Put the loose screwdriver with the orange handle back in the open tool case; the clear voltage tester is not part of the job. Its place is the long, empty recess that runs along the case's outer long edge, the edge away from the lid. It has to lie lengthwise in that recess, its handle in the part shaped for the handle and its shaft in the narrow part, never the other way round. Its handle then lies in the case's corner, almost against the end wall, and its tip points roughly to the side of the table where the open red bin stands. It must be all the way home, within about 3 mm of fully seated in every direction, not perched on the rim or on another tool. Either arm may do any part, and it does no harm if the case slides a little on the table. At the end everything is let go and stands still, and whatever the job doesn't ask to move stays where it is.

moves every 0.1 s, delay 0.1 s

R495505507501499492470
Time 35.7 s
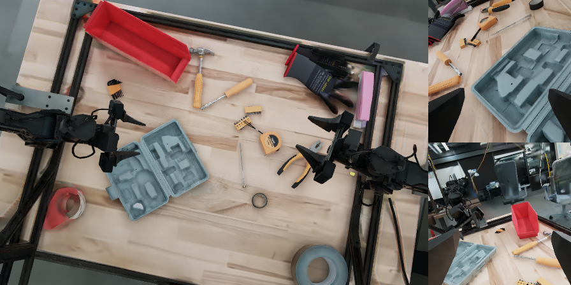C580 R556782303410493544541525588080 L454814304589545497479536409080

R490510514502498484470
R485514521503495476480
R482516524504493472500
R481517529504492472500
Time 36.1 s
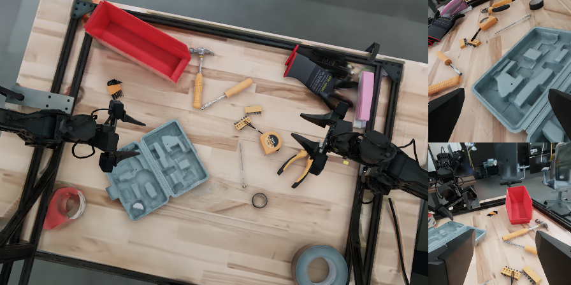C580 R552785309410514540542512590051 L454814304589545497479536409080

R480518529503490472500
R480519531502489472500
R479519530502488472500
R480518531503487473500
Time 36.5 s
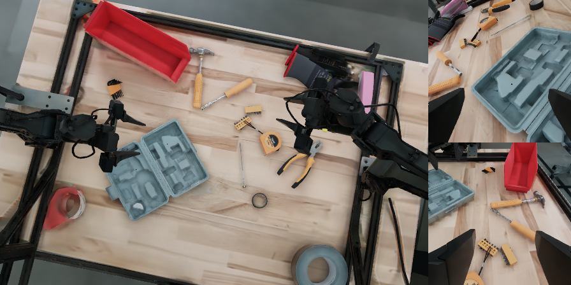C580 R544793321417548529530494595050 L454814304589545497479536409080

R480518530502486474500
R480519530501485475500
R481520529500484475500
R483520528499483475500
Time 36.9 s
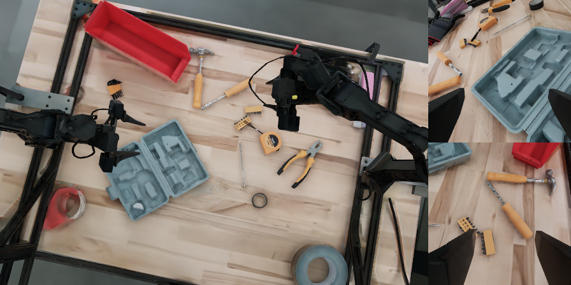C580 R536801333435575515506485599050 L454814304589545497479536409080

R484520527498482475500
R485521525497481476500
R486521523496480477500
R488521520495480478500
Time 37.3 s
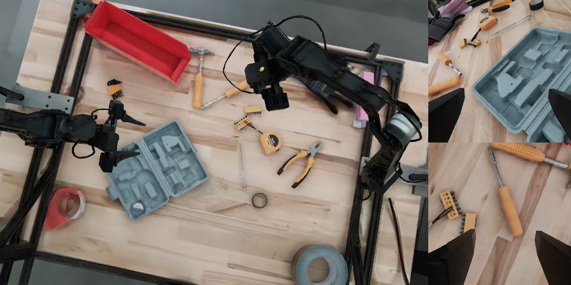C580 R530808344462592499476492597050 L454814304589545497479536409080

R490522517494480479500
R493520512495485485500
R495517509496490490500
R497509505498495495500
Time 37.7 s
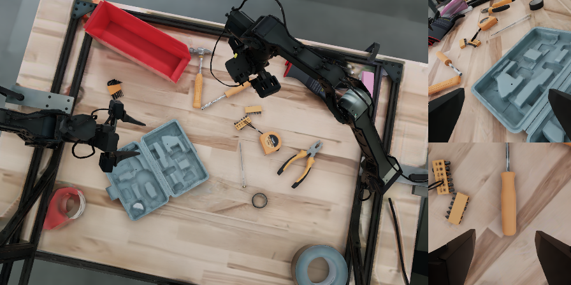C580 R526816350487598485453507588050 L454814304589545497479536409080

R499504501499498498500
R501501499
hold
hold
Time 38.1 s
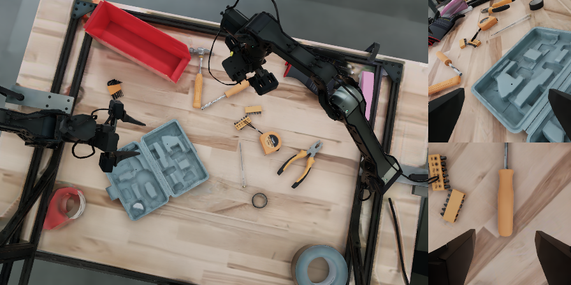C580 R526817351490598484451510586050 L454814304589545497479536409080

hold
hold
hold
hold
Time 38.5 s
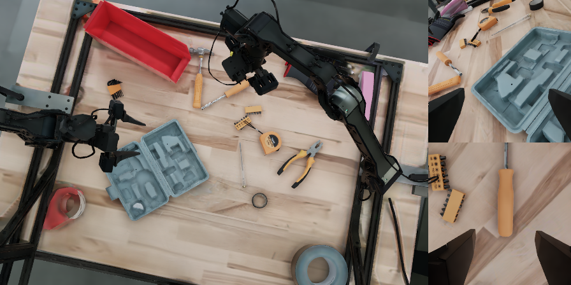C580 R526818351490598483451510586050 L454814304589545497479536409080

hold
R499506500
R498512499501500499500
R498515499
R498512499
R500510500
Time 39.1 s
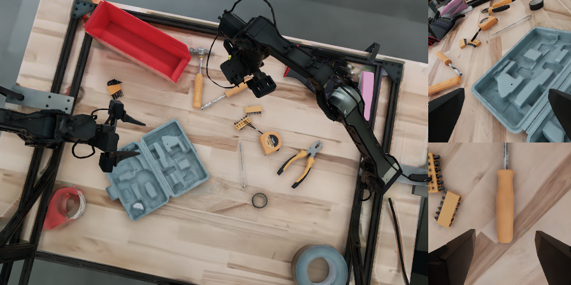C580 R525822350491598484451509586050 L454814304589545497479536409080

R500510499
R500510499
R499509500500500499500
R499508500
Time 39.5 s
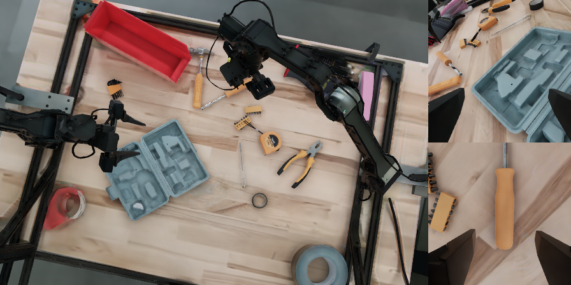C580 R525825350491598484451510587050 L454814304589545497479536409080

R499507500
R499506499
R500506499
R500506499
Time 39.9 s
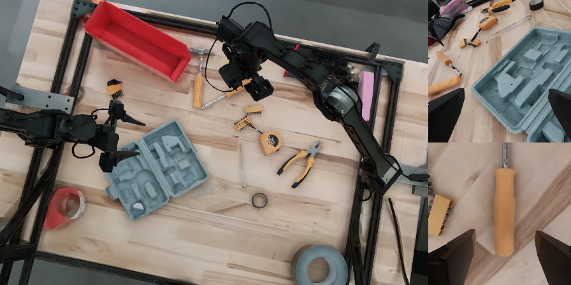C580 R524828350492598484451510586050 L454814304589545497479536409080

R500506500
R500504500
R500504500
R500504500
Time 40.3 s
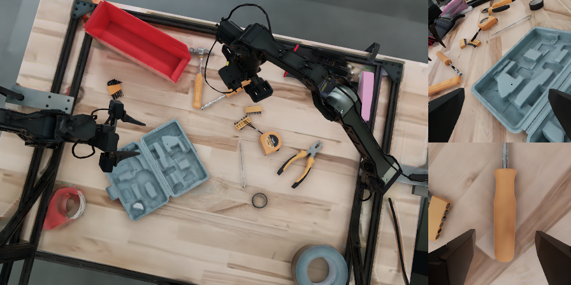C580 R524830350492598484451510586050 L454814304589545497479536409080

R500505500
R500506499
R500506499
R500505500
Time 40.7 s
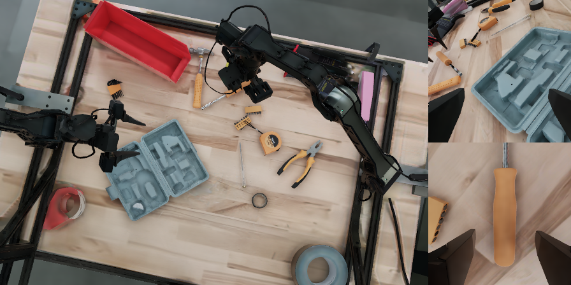C580 R524832349492598484451510587050 L454814304589545497479536409080

R500505500
R500503500
R500502500
hold
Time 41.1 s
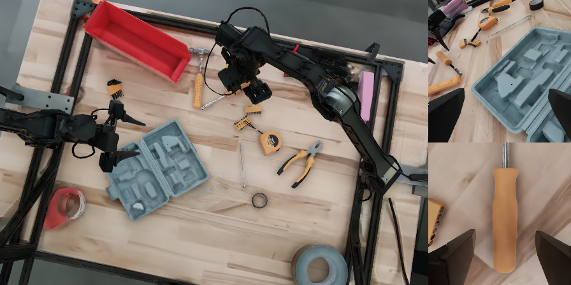C580 R524833349492598484451510586050 L454814304589545497479536409080

hold
hold
R501501500501500499460
R501500499501500500460
R501500498500500500462
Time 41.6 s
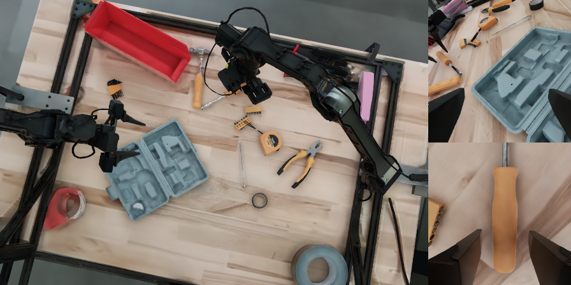C580 R524834349493599485451510587029 L454814304589545497479536409080

R500499500500500500481
R500499500500500500482
R500499500500500500482
R499484499
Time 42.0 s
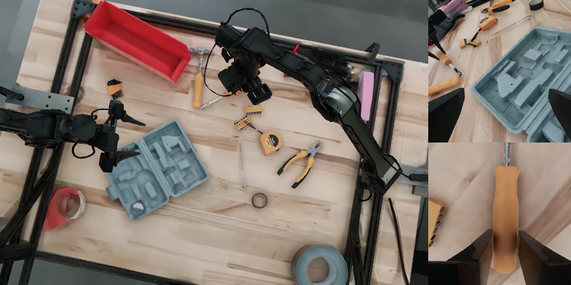C580 R524833349493599485451510587019 L454814304589545497479536409080

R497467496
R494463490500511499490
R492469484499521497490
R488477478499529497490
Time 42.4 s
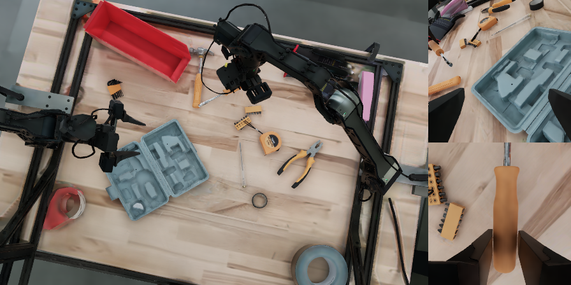C580 R522822346492599485459510591019 L454814304589545497479536409080

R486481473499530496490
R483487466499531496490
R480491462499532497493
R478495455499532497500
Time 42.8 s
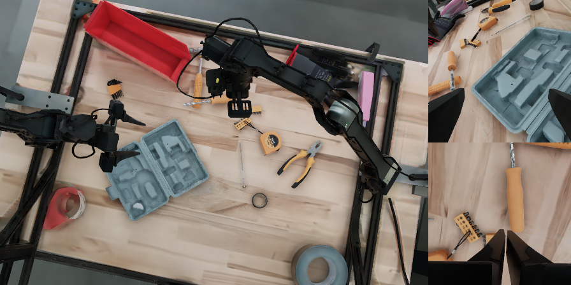C580 R516815334493599489500511599000 L454814304589545497479536409080

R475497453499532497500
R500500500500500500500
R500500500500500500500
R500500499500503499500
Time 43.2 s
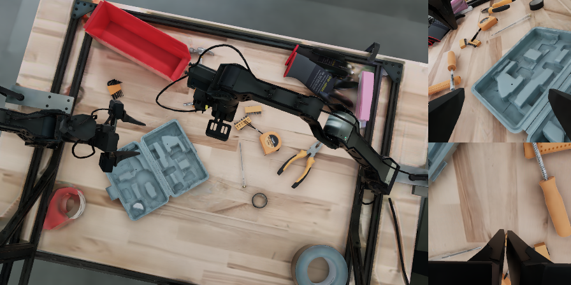C580 R510814324492599491524511596000 L454814304589545497479536409080

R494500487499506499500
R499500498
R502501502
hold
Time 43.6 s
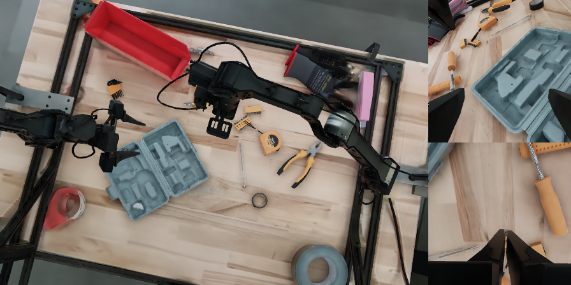C580 R509814322492599491528511595000 L454814304589545497479536409080

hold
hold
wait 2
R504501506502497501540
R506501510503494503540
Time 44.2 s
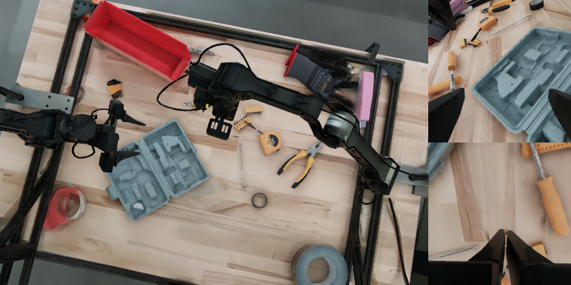C580 R510814322493599491527511596004 L454814304589545497479536409080

R506501511503493503535
R506502511504493504516
R506503511504492504505
R506503511504492504500
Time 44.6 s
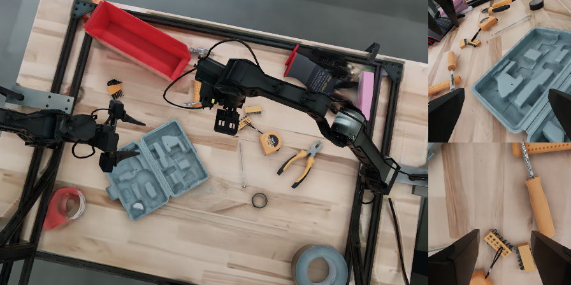C580 R512815326488599494518508598043 L454814304589545497479536409080

R505502509504493503500
R505503508504494503500
R504503508504494503500
R504503508504494502500
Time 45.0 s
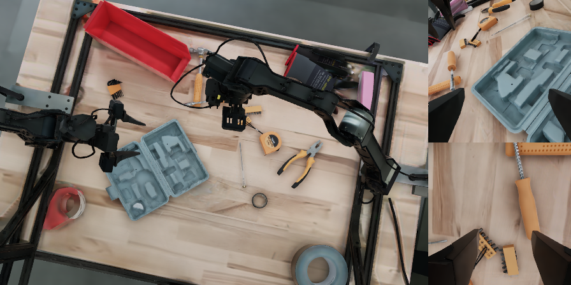C580 R514816330484599497508504600044 L454814304589545497479536409080

R504502507503495502500
R503502506503495502500
R503502504502496501500
R502502504502497501500
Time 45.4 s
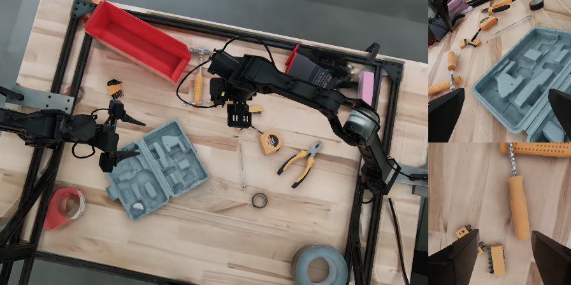C580 R516817333481598500501500600044 L454814304589545497479536409080

R501502504502497502500
R501503504503496502500
R502502504503496502500
R502502504502496501500
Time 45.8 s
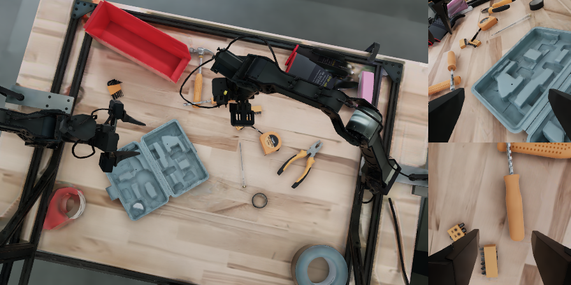C580 R517818334479598502496497600044 L454814304589545497479536409080

R502503503502496501500
R502503504502496502500
R502503503502497502500
R501502503502497501500
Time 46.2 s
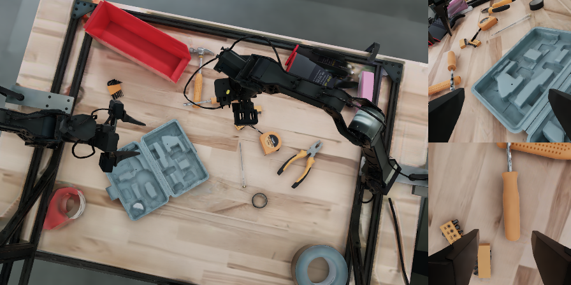C580 R518820336477597503491495599044 L454814304589545497479536409080

R501503503503497501500
R502504503503496501500
R502503503503496501500
R501502503
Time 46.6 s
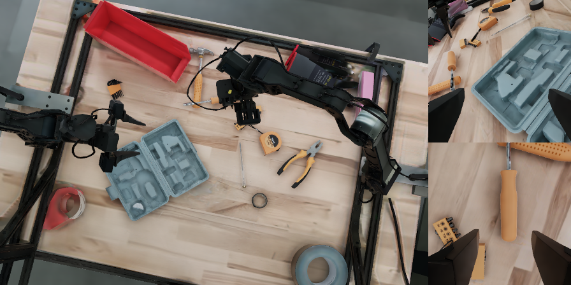C580 R518821337475597505486491599044 L454814304589545497479536409080

hold
hold
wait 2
R499504502
R498509502
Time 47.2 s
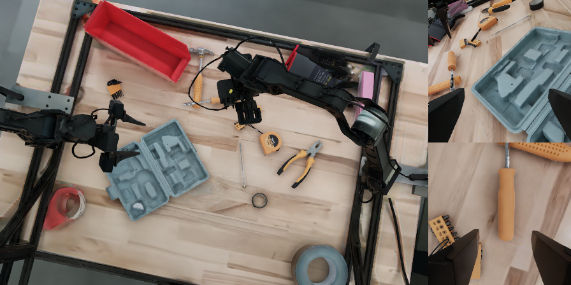C580 R518821337474596506485490598044 L454814304589545497479536409080

R497512502499500500500
R498510501
R498508502
R497507501
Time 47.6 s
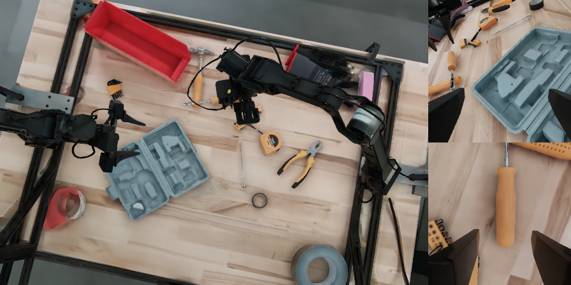C580 R518825338474597505485491598044 L454814304589545497479536409080

R498509501
R499508501
R499508500
R499506500
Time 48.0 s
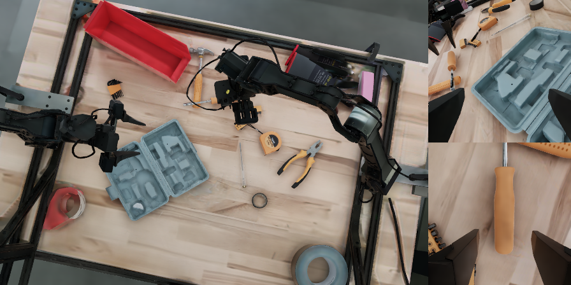C580 R517828339474596505485491598044 L454814304589545497479536409080

R499506500
R499506500
R499505501
R499505500
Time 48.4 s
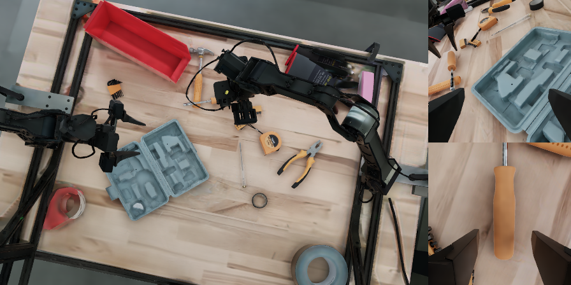C580 R516830339474596505485491598044 L454814304589545497479536409080

R499504500
R499506499
R499505500
R499505501
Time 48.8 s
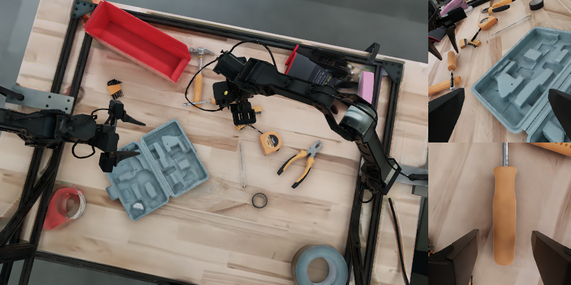C580 R516832339474596505485491598044 L454814304589545497479536409080

R499505500
R499505500
R499503500
hold
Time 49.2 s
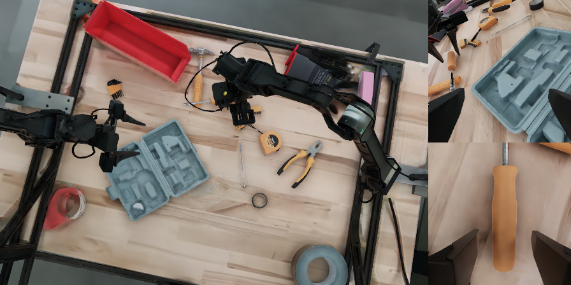C580 R515834339474596505485491598044 L454814304589545497479536409080

hold
hold
hold
R500502500499501500460
R500503499499501500460
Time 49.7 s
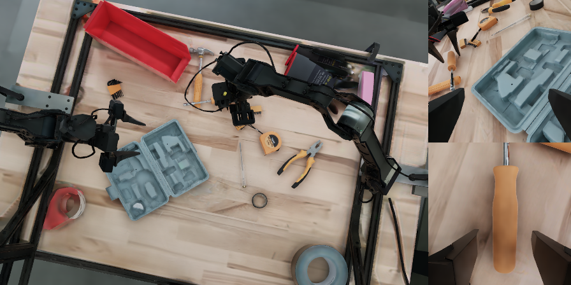C580 R515834339474597505485491598038 L454814304589545497479536409080

R500501500500500500469
R500501499500500500481
R500502499500500500481
R500501499500500500481
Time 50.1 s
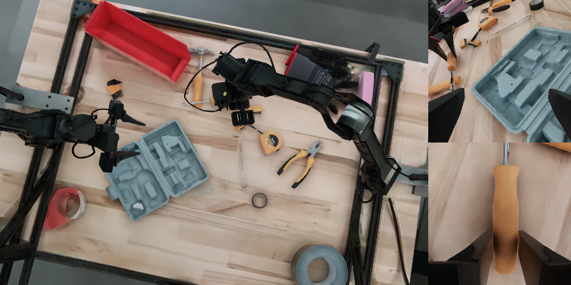C580 R515834339474596505486491599020 L454814304589545497479536409080

hold
hold
R499485498
R499468497
R495463493497508500490
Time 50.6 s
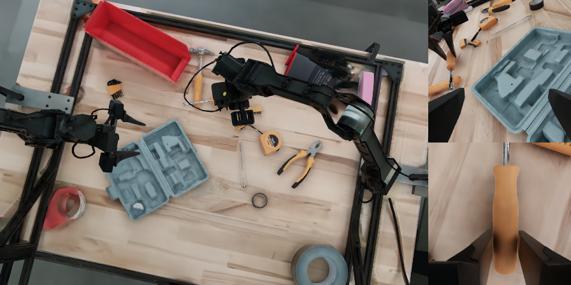C580 R515831338474597505485491599020 L454814304589545497479536409080

R494469487494516498490
R491477482493521498490
R490481479492522498490
R487486473492523498490
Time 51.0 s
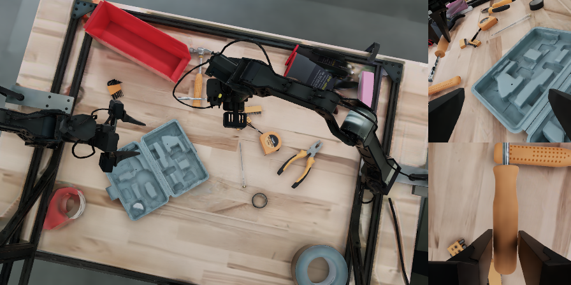C580 R512820333478598503507499600020 L454814304589545497479536409080

R485488469493523498490
R483493464493523497490
R481495462493524497490
R480498459494524496490
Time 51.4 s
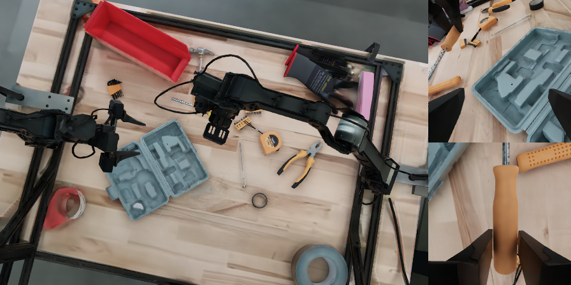C580 R505816319483598500539507592020 L454814304589545497479536409080

R480501457494524496490
R480503457494524497490
R480506458494524497490
R481507462495524496490
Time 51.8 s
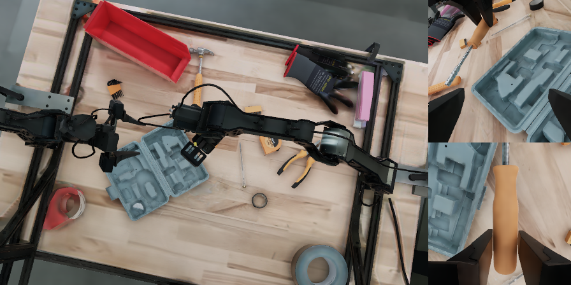C580 R497817302488599498567510573020 L454814304589545497479536409080

R483508465495524496490
R488508474496518497490
R492508483498512498490
R496504492499505499490
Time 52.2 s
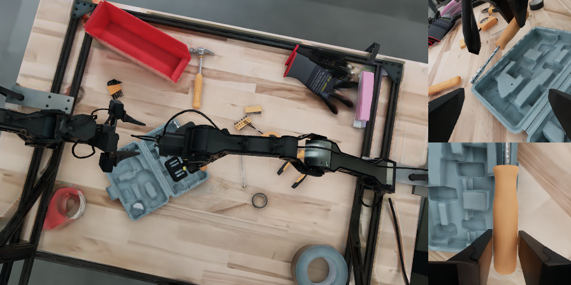C580 R491820289493600496586508551020 L454814304589545497479536409080

R498500498
hold
hold
hold
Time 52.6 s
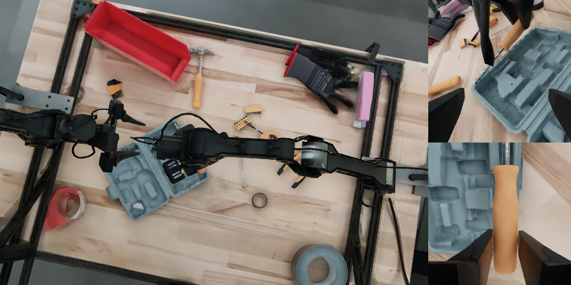C580 R491821288494600495587508548020 L454814304589545497479536409080

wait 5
R500502499
R499503499501500500490
R500504499
R499504498
R499504498501500500490
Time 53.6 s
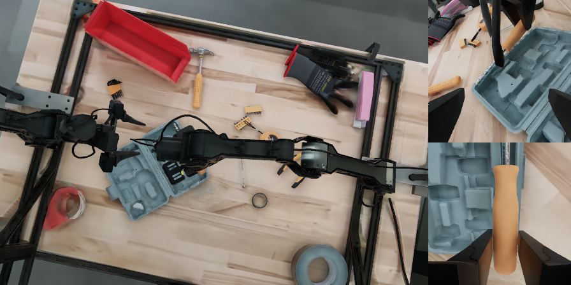C580 R490822287494600496587507548020 L454814304589545497479536409080

R499504497
R499505498501500500490
R500504499501500499490
R499504499
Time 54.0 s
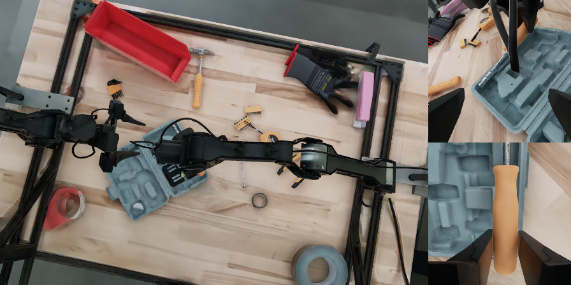C580 R490824287494600497587507549020 L454814304589545497479536409080

R499504499502500500490
R499504500
R500505499
R500505500
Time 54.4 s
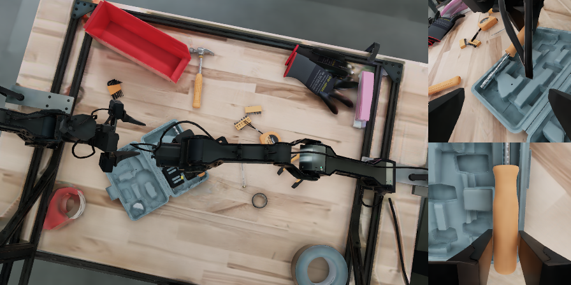C580 R490826286494600499587505549020 L454814304589545497479536409080

R500505499501500499490
R499504499
R499504500
R500504500
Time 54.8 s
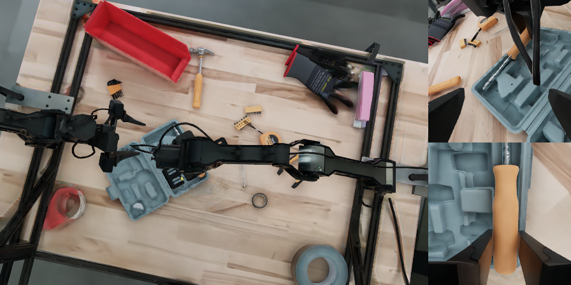C580 R490827286495600500587504549020 L454814304589545497479536409080

R499502500
R500502500
hold
hold
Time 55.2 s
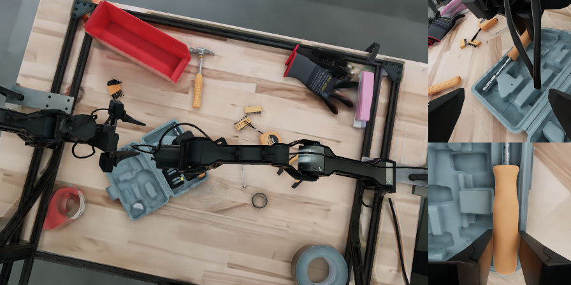C580 R490828286495600500587504549020 L454814304589545497479536409080

R501501499
R501500498499500500490
R502500498498500499490
R501500497
R500499498
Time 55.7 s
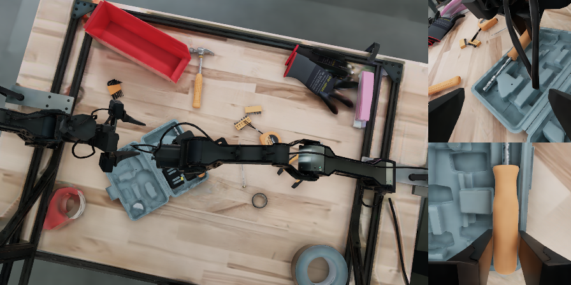C580 R490828286495600499587505549020 L454814304589545497479536409080

hold
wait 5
R500500501
R499500502
R498499503
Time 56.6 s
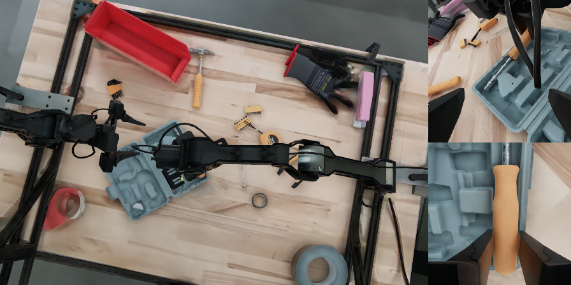C580 R490828286495600499587504549020 L454814304589545497479536409080

R498500504
R499501503
R499500502
hold
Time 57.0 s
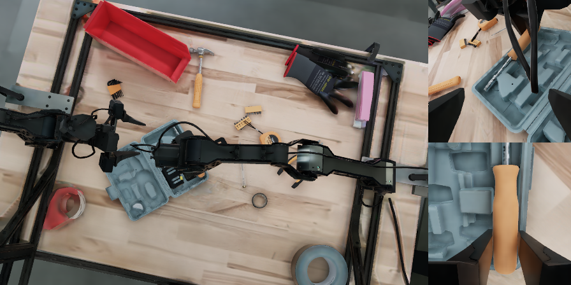C580 R490828286496600498587504549020 L454814304589545497479536409080

hold
hold
R500499501500500500520
R500500501500500500520
R499499500500500501517
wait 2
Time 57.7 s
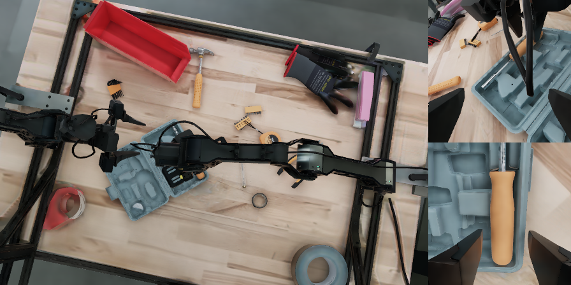C580 R490828287496600498587505549038 L454814304589545497479536409080

hold
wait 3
R500493502503500501500
R498485502507500502500
R495483507512500504500
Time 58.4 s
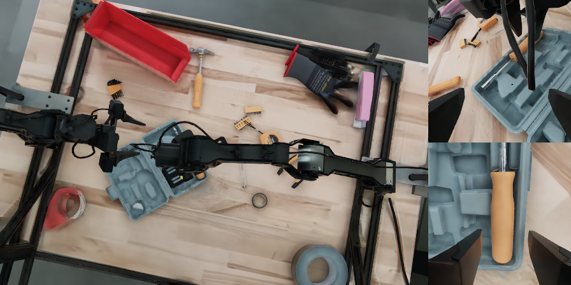C580 R490827287495600501587504549038 L454814304589545497479536409080

R494485511515500505500
R494491511513500504500
R493496510509500503500
R496499506504500501500
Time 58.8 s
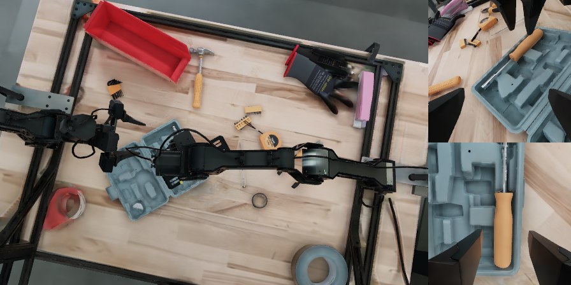C580 R487822290489598518586501550038 L454814304589545497479536409080

R498499502
hold
hold
hold
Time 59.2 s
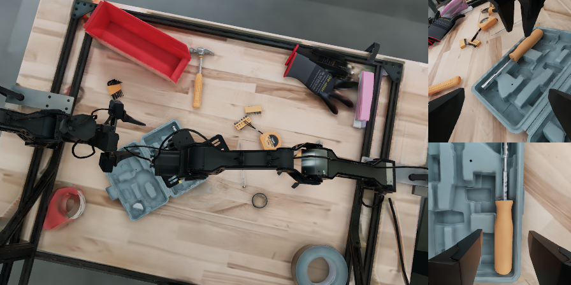C580 R486821291488597520587500550038 L454814304589545497479536409080

R498504505500501500462
R496509508500501500462
R495511509500501500475
R496507506500500501494
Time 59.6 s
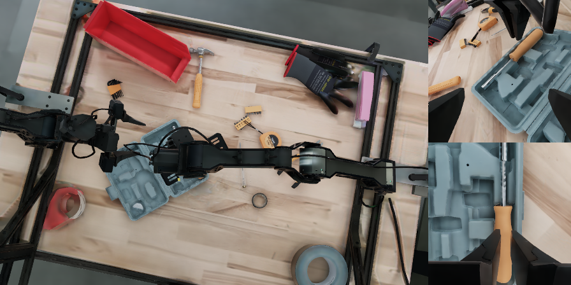C580 R486824293488597521587500549003 L454814304589545497479536409080

R498506504
R498507504
R498510504
R499509503
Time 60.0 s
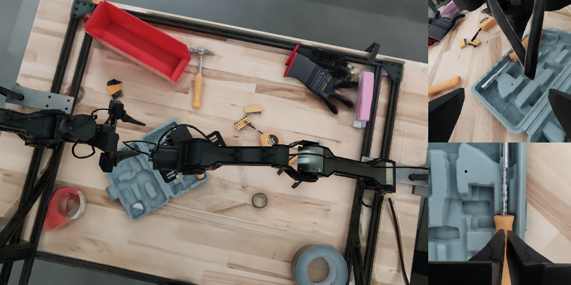C580 R484827295488597521587501549000 L454814304589545497479536409080

R499507500
R500509500
R501510500
R502512499
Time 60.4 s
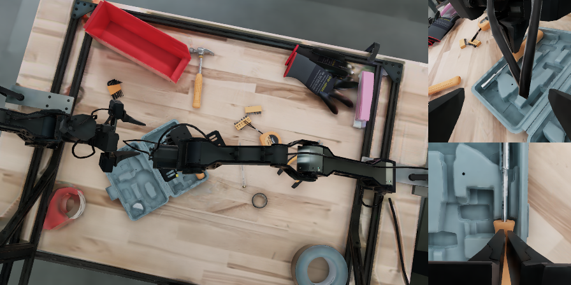C580 R484828295486597521587502549000 L454814304589545497479536409080

R503513499
R504514500
R504515500
R504515499
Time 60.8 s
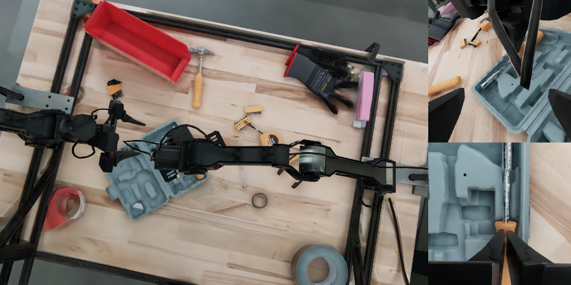C580 R484829295484596522587503549000 L454814304589545497479536409080

R504516500
R505517500
R505516499
R504516499
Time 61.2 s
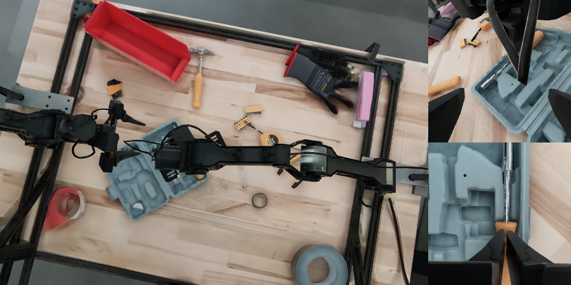C580 R484829296483596522587504549000 L454814304589545497479536409080

R505516499500500497500
R505516499500500497500
R506517499499500497500
R506517499499500497500
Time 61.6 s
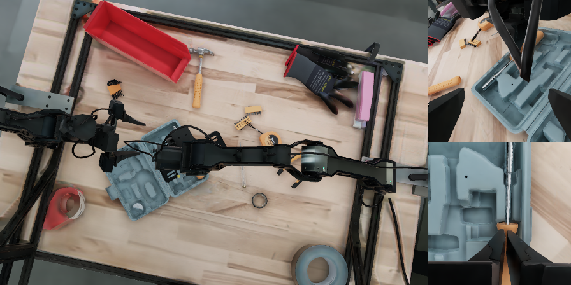C580 R483829296482596523587505549000 L454814304589545497479536409080

R506516499499500497500
R505515499499500497500
R506517499500500497500
R506517498499500497500
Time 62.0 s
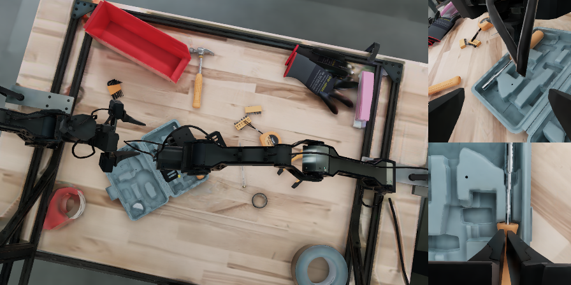C580 R483829296481595523587506549000 L454814304589545497479536409080

R506518498499500497500
R506518498499500496500
R505517499499500496500
R505516499499500496500
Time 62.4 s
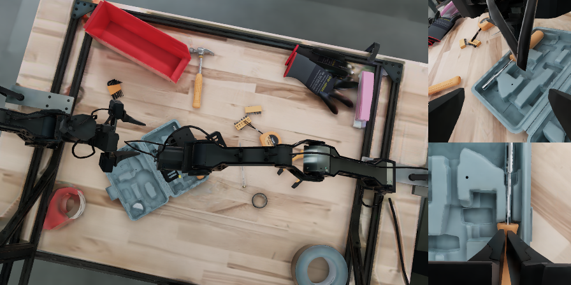C580 R483829296480595523587506549000 L454814304589545497479536409080

R506515499499500496500
R506514499499500497500
R500500500500500500500
R500500500
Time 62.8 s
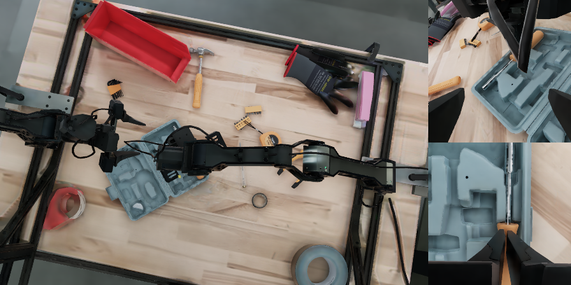C580 R483829296480595523587506549000 L454814304589545497479536409080

R503504499
R505509499
R505510499
R505511499499500497500
R505510499
R505509499
R505508499
R505508499
R504508499
R505507499
R505508499
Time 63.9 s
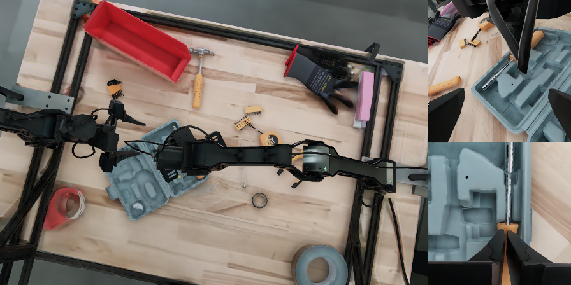C580 R483829296481595523587506549000 L454814304589545497479536409080

R504506499
R504506499
R503506499
R504507499
R504507499
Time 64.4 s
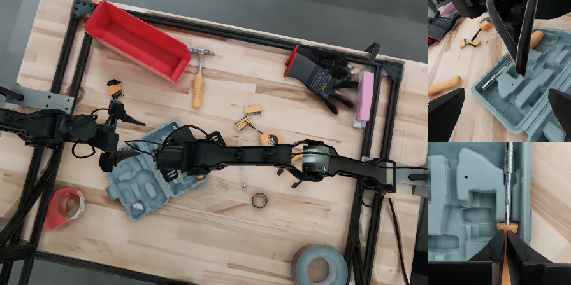C580 R483829296481596523587506549000 L454814304589545497479536409080

R504507500
R504508499
R503507499
R504507499
R501498500
R498490500
R498493500
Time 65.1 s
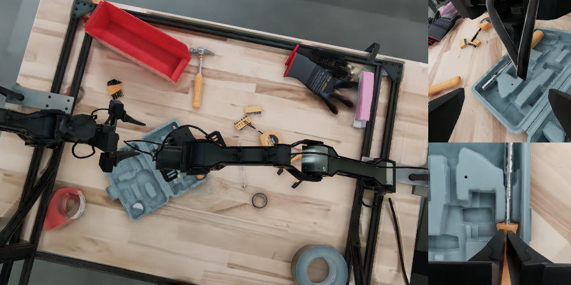C580 R484829296483596522587504549000 L454814304589545497479536409080

R498497501
hold
hold
hold
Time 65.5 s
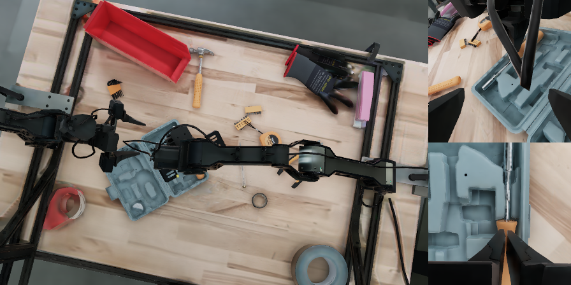C580 R484828295485597521587503549000 L454814304589545497479536409080

hold
R501488499500500501540
R502475499500499502540
R502468500501500503540
R502467500501500503521
R501482499500500502508
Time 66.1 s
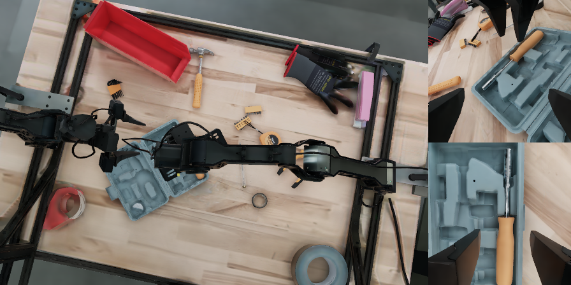C580 R484819295482596522587505550044 L454814304589545497479536409080

R500493499
hold
hold
hold
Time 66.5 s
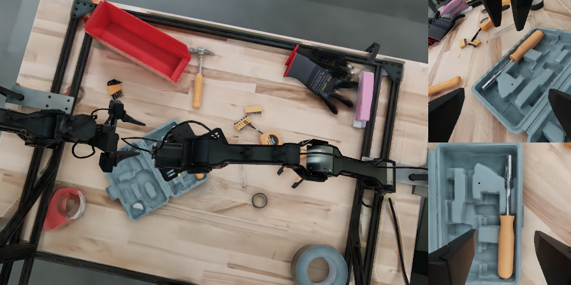C580 R484815295481596522587506550049 L454814304589545497479536409080

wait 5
R500506500500500499460
R501513501500500497460
R499514500500500497464
R499512500499500498483
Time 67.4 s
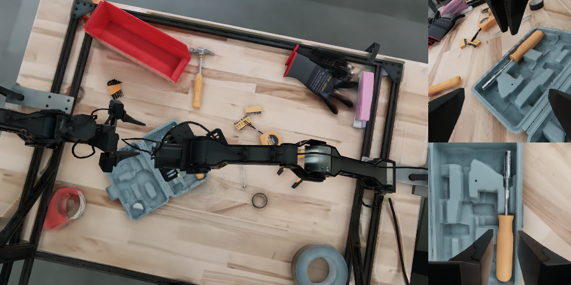C580 R484819295483596521587504550011 L454814304589545497479536409080

R499511500499500498500
R500511500
R499509500
R500508500500501499500
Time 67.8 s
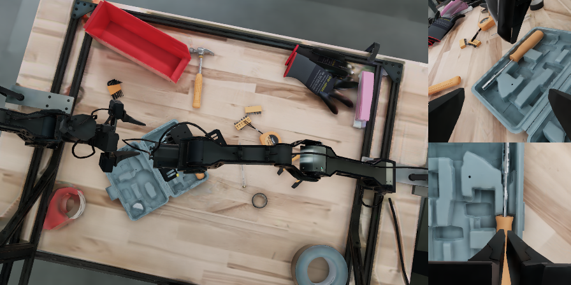C580 R484823295486597521587502549000 L454814304589545497479536409080

R500508500
R499507500500500498500
R499506500
R499506500
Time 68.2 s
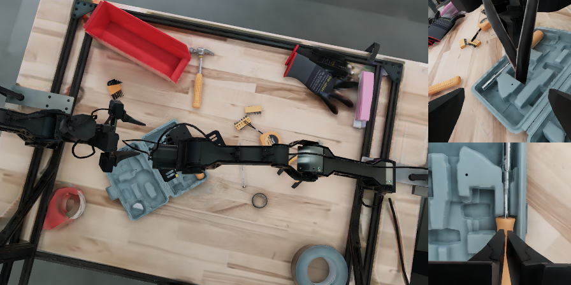C580 R484826295488597520587501549000 L454814304589545497479536409080

R499505500
R500505500
R500505500
R500504500
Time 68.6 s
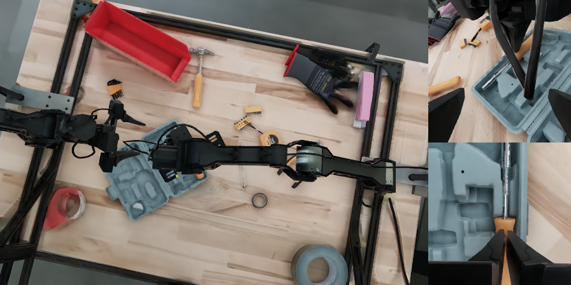C580 R484829295488597520587501549000 L454814304589545497479536409080

R500503500
R501504500
R501504500
R503506501
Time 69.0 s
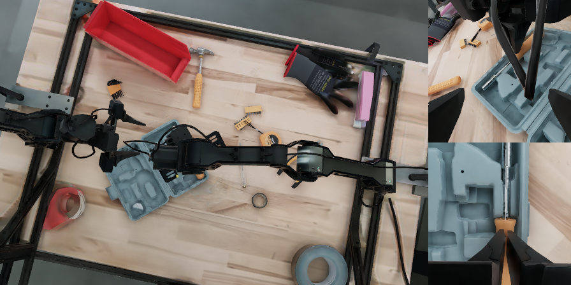C580 R484829295487597521587501549000 L454814304589545497479536409080

R503507501
R504507500
R504506501
R504505502
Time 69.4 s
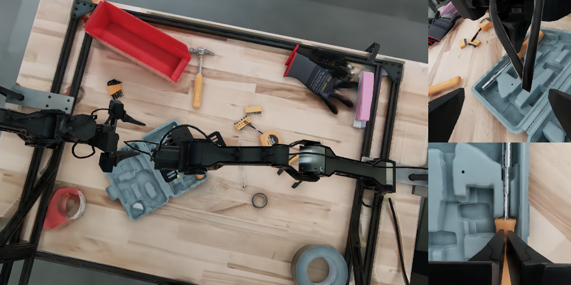C580 R484829295485597521587503549000 L454814304589545497479536409080

R505505501
R505505502
R504506502
R503505501
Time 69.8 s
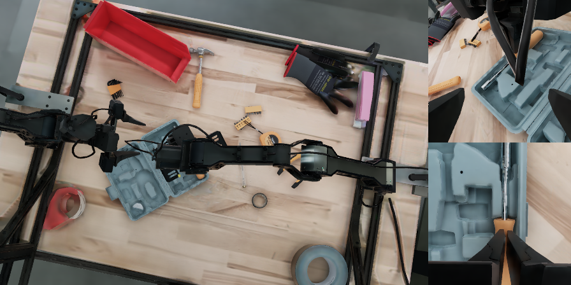C580 R485829295484597521587503549000 L454814304589545497479536409080

R502504500
R503505501
R503505500
R503505501
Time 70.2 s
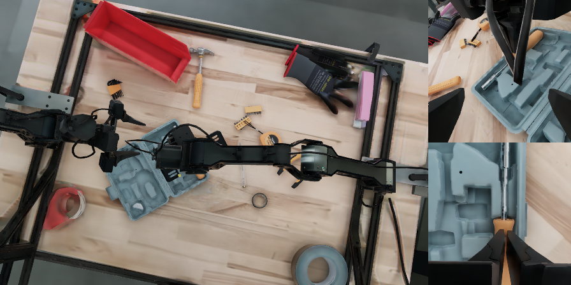C580 R485829295484597521587503549000 L454814304589545497479536409080

R502505501
R502505500
R503505501
R504505501
R505505502
R504505502
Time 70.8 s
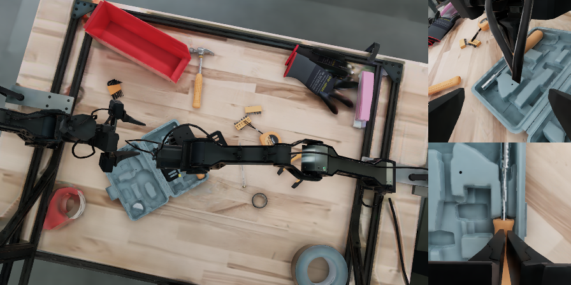C580 R485829296484597521587504549000 L454814304589545497479536409080

R504506501
R503506501
R503505501
R503505501
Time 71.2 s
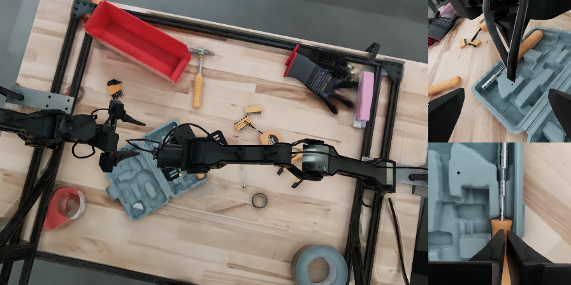C580 R485829296484597521587504549000 L454814304589545497479536409080

R503505501
R503505501
R503505501
R503506501
R502497500500500498540
R501487500500500499540
R500481499500500500540
R497476499500500502521
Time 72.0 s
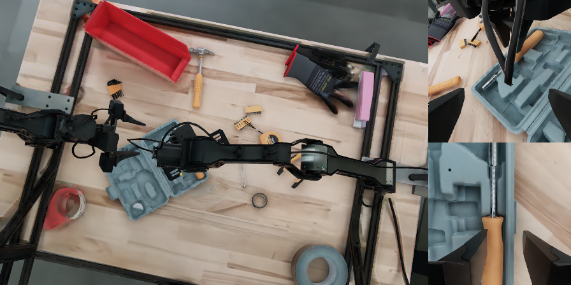C580 R487827296488597521587501549035 L454814304589545497479536409080

R496474498501500503508
R497476498501500503500
R498486499
R499494500
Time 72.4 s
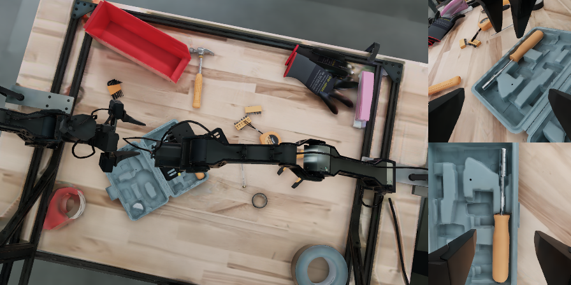C580 R485818295484596521587504549049 L454814304589545497479536409080

hold
hold
hold
hold
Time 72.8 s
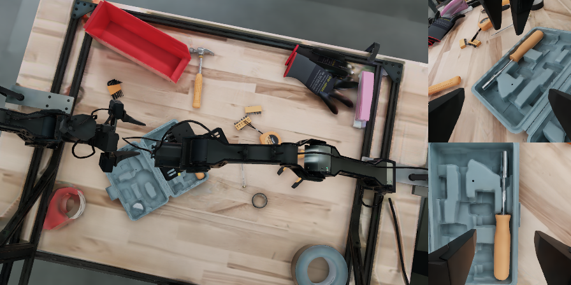C580 R485817295484596521587504549049 L454814304589545497479536409080

hold
hold
hold
hold
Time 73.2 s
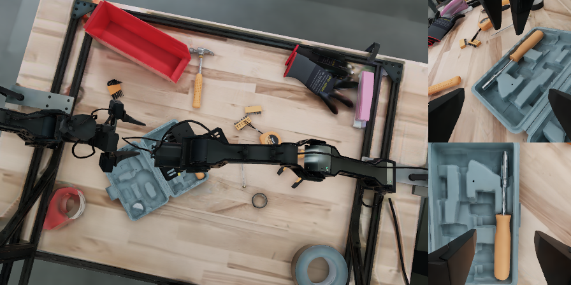C580 R485817295483596521587504549049 L454814304589545497479536409080

hold
hold
hold
hold
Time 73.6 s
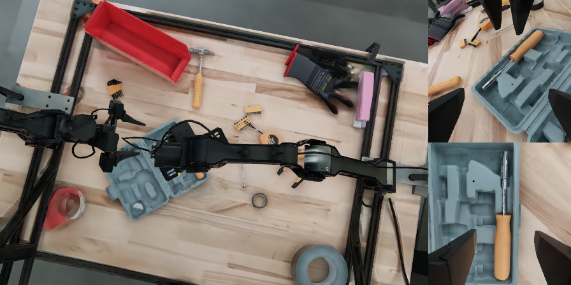C580 R485817295483596521587504549049 L454814304589545497479536409080

done
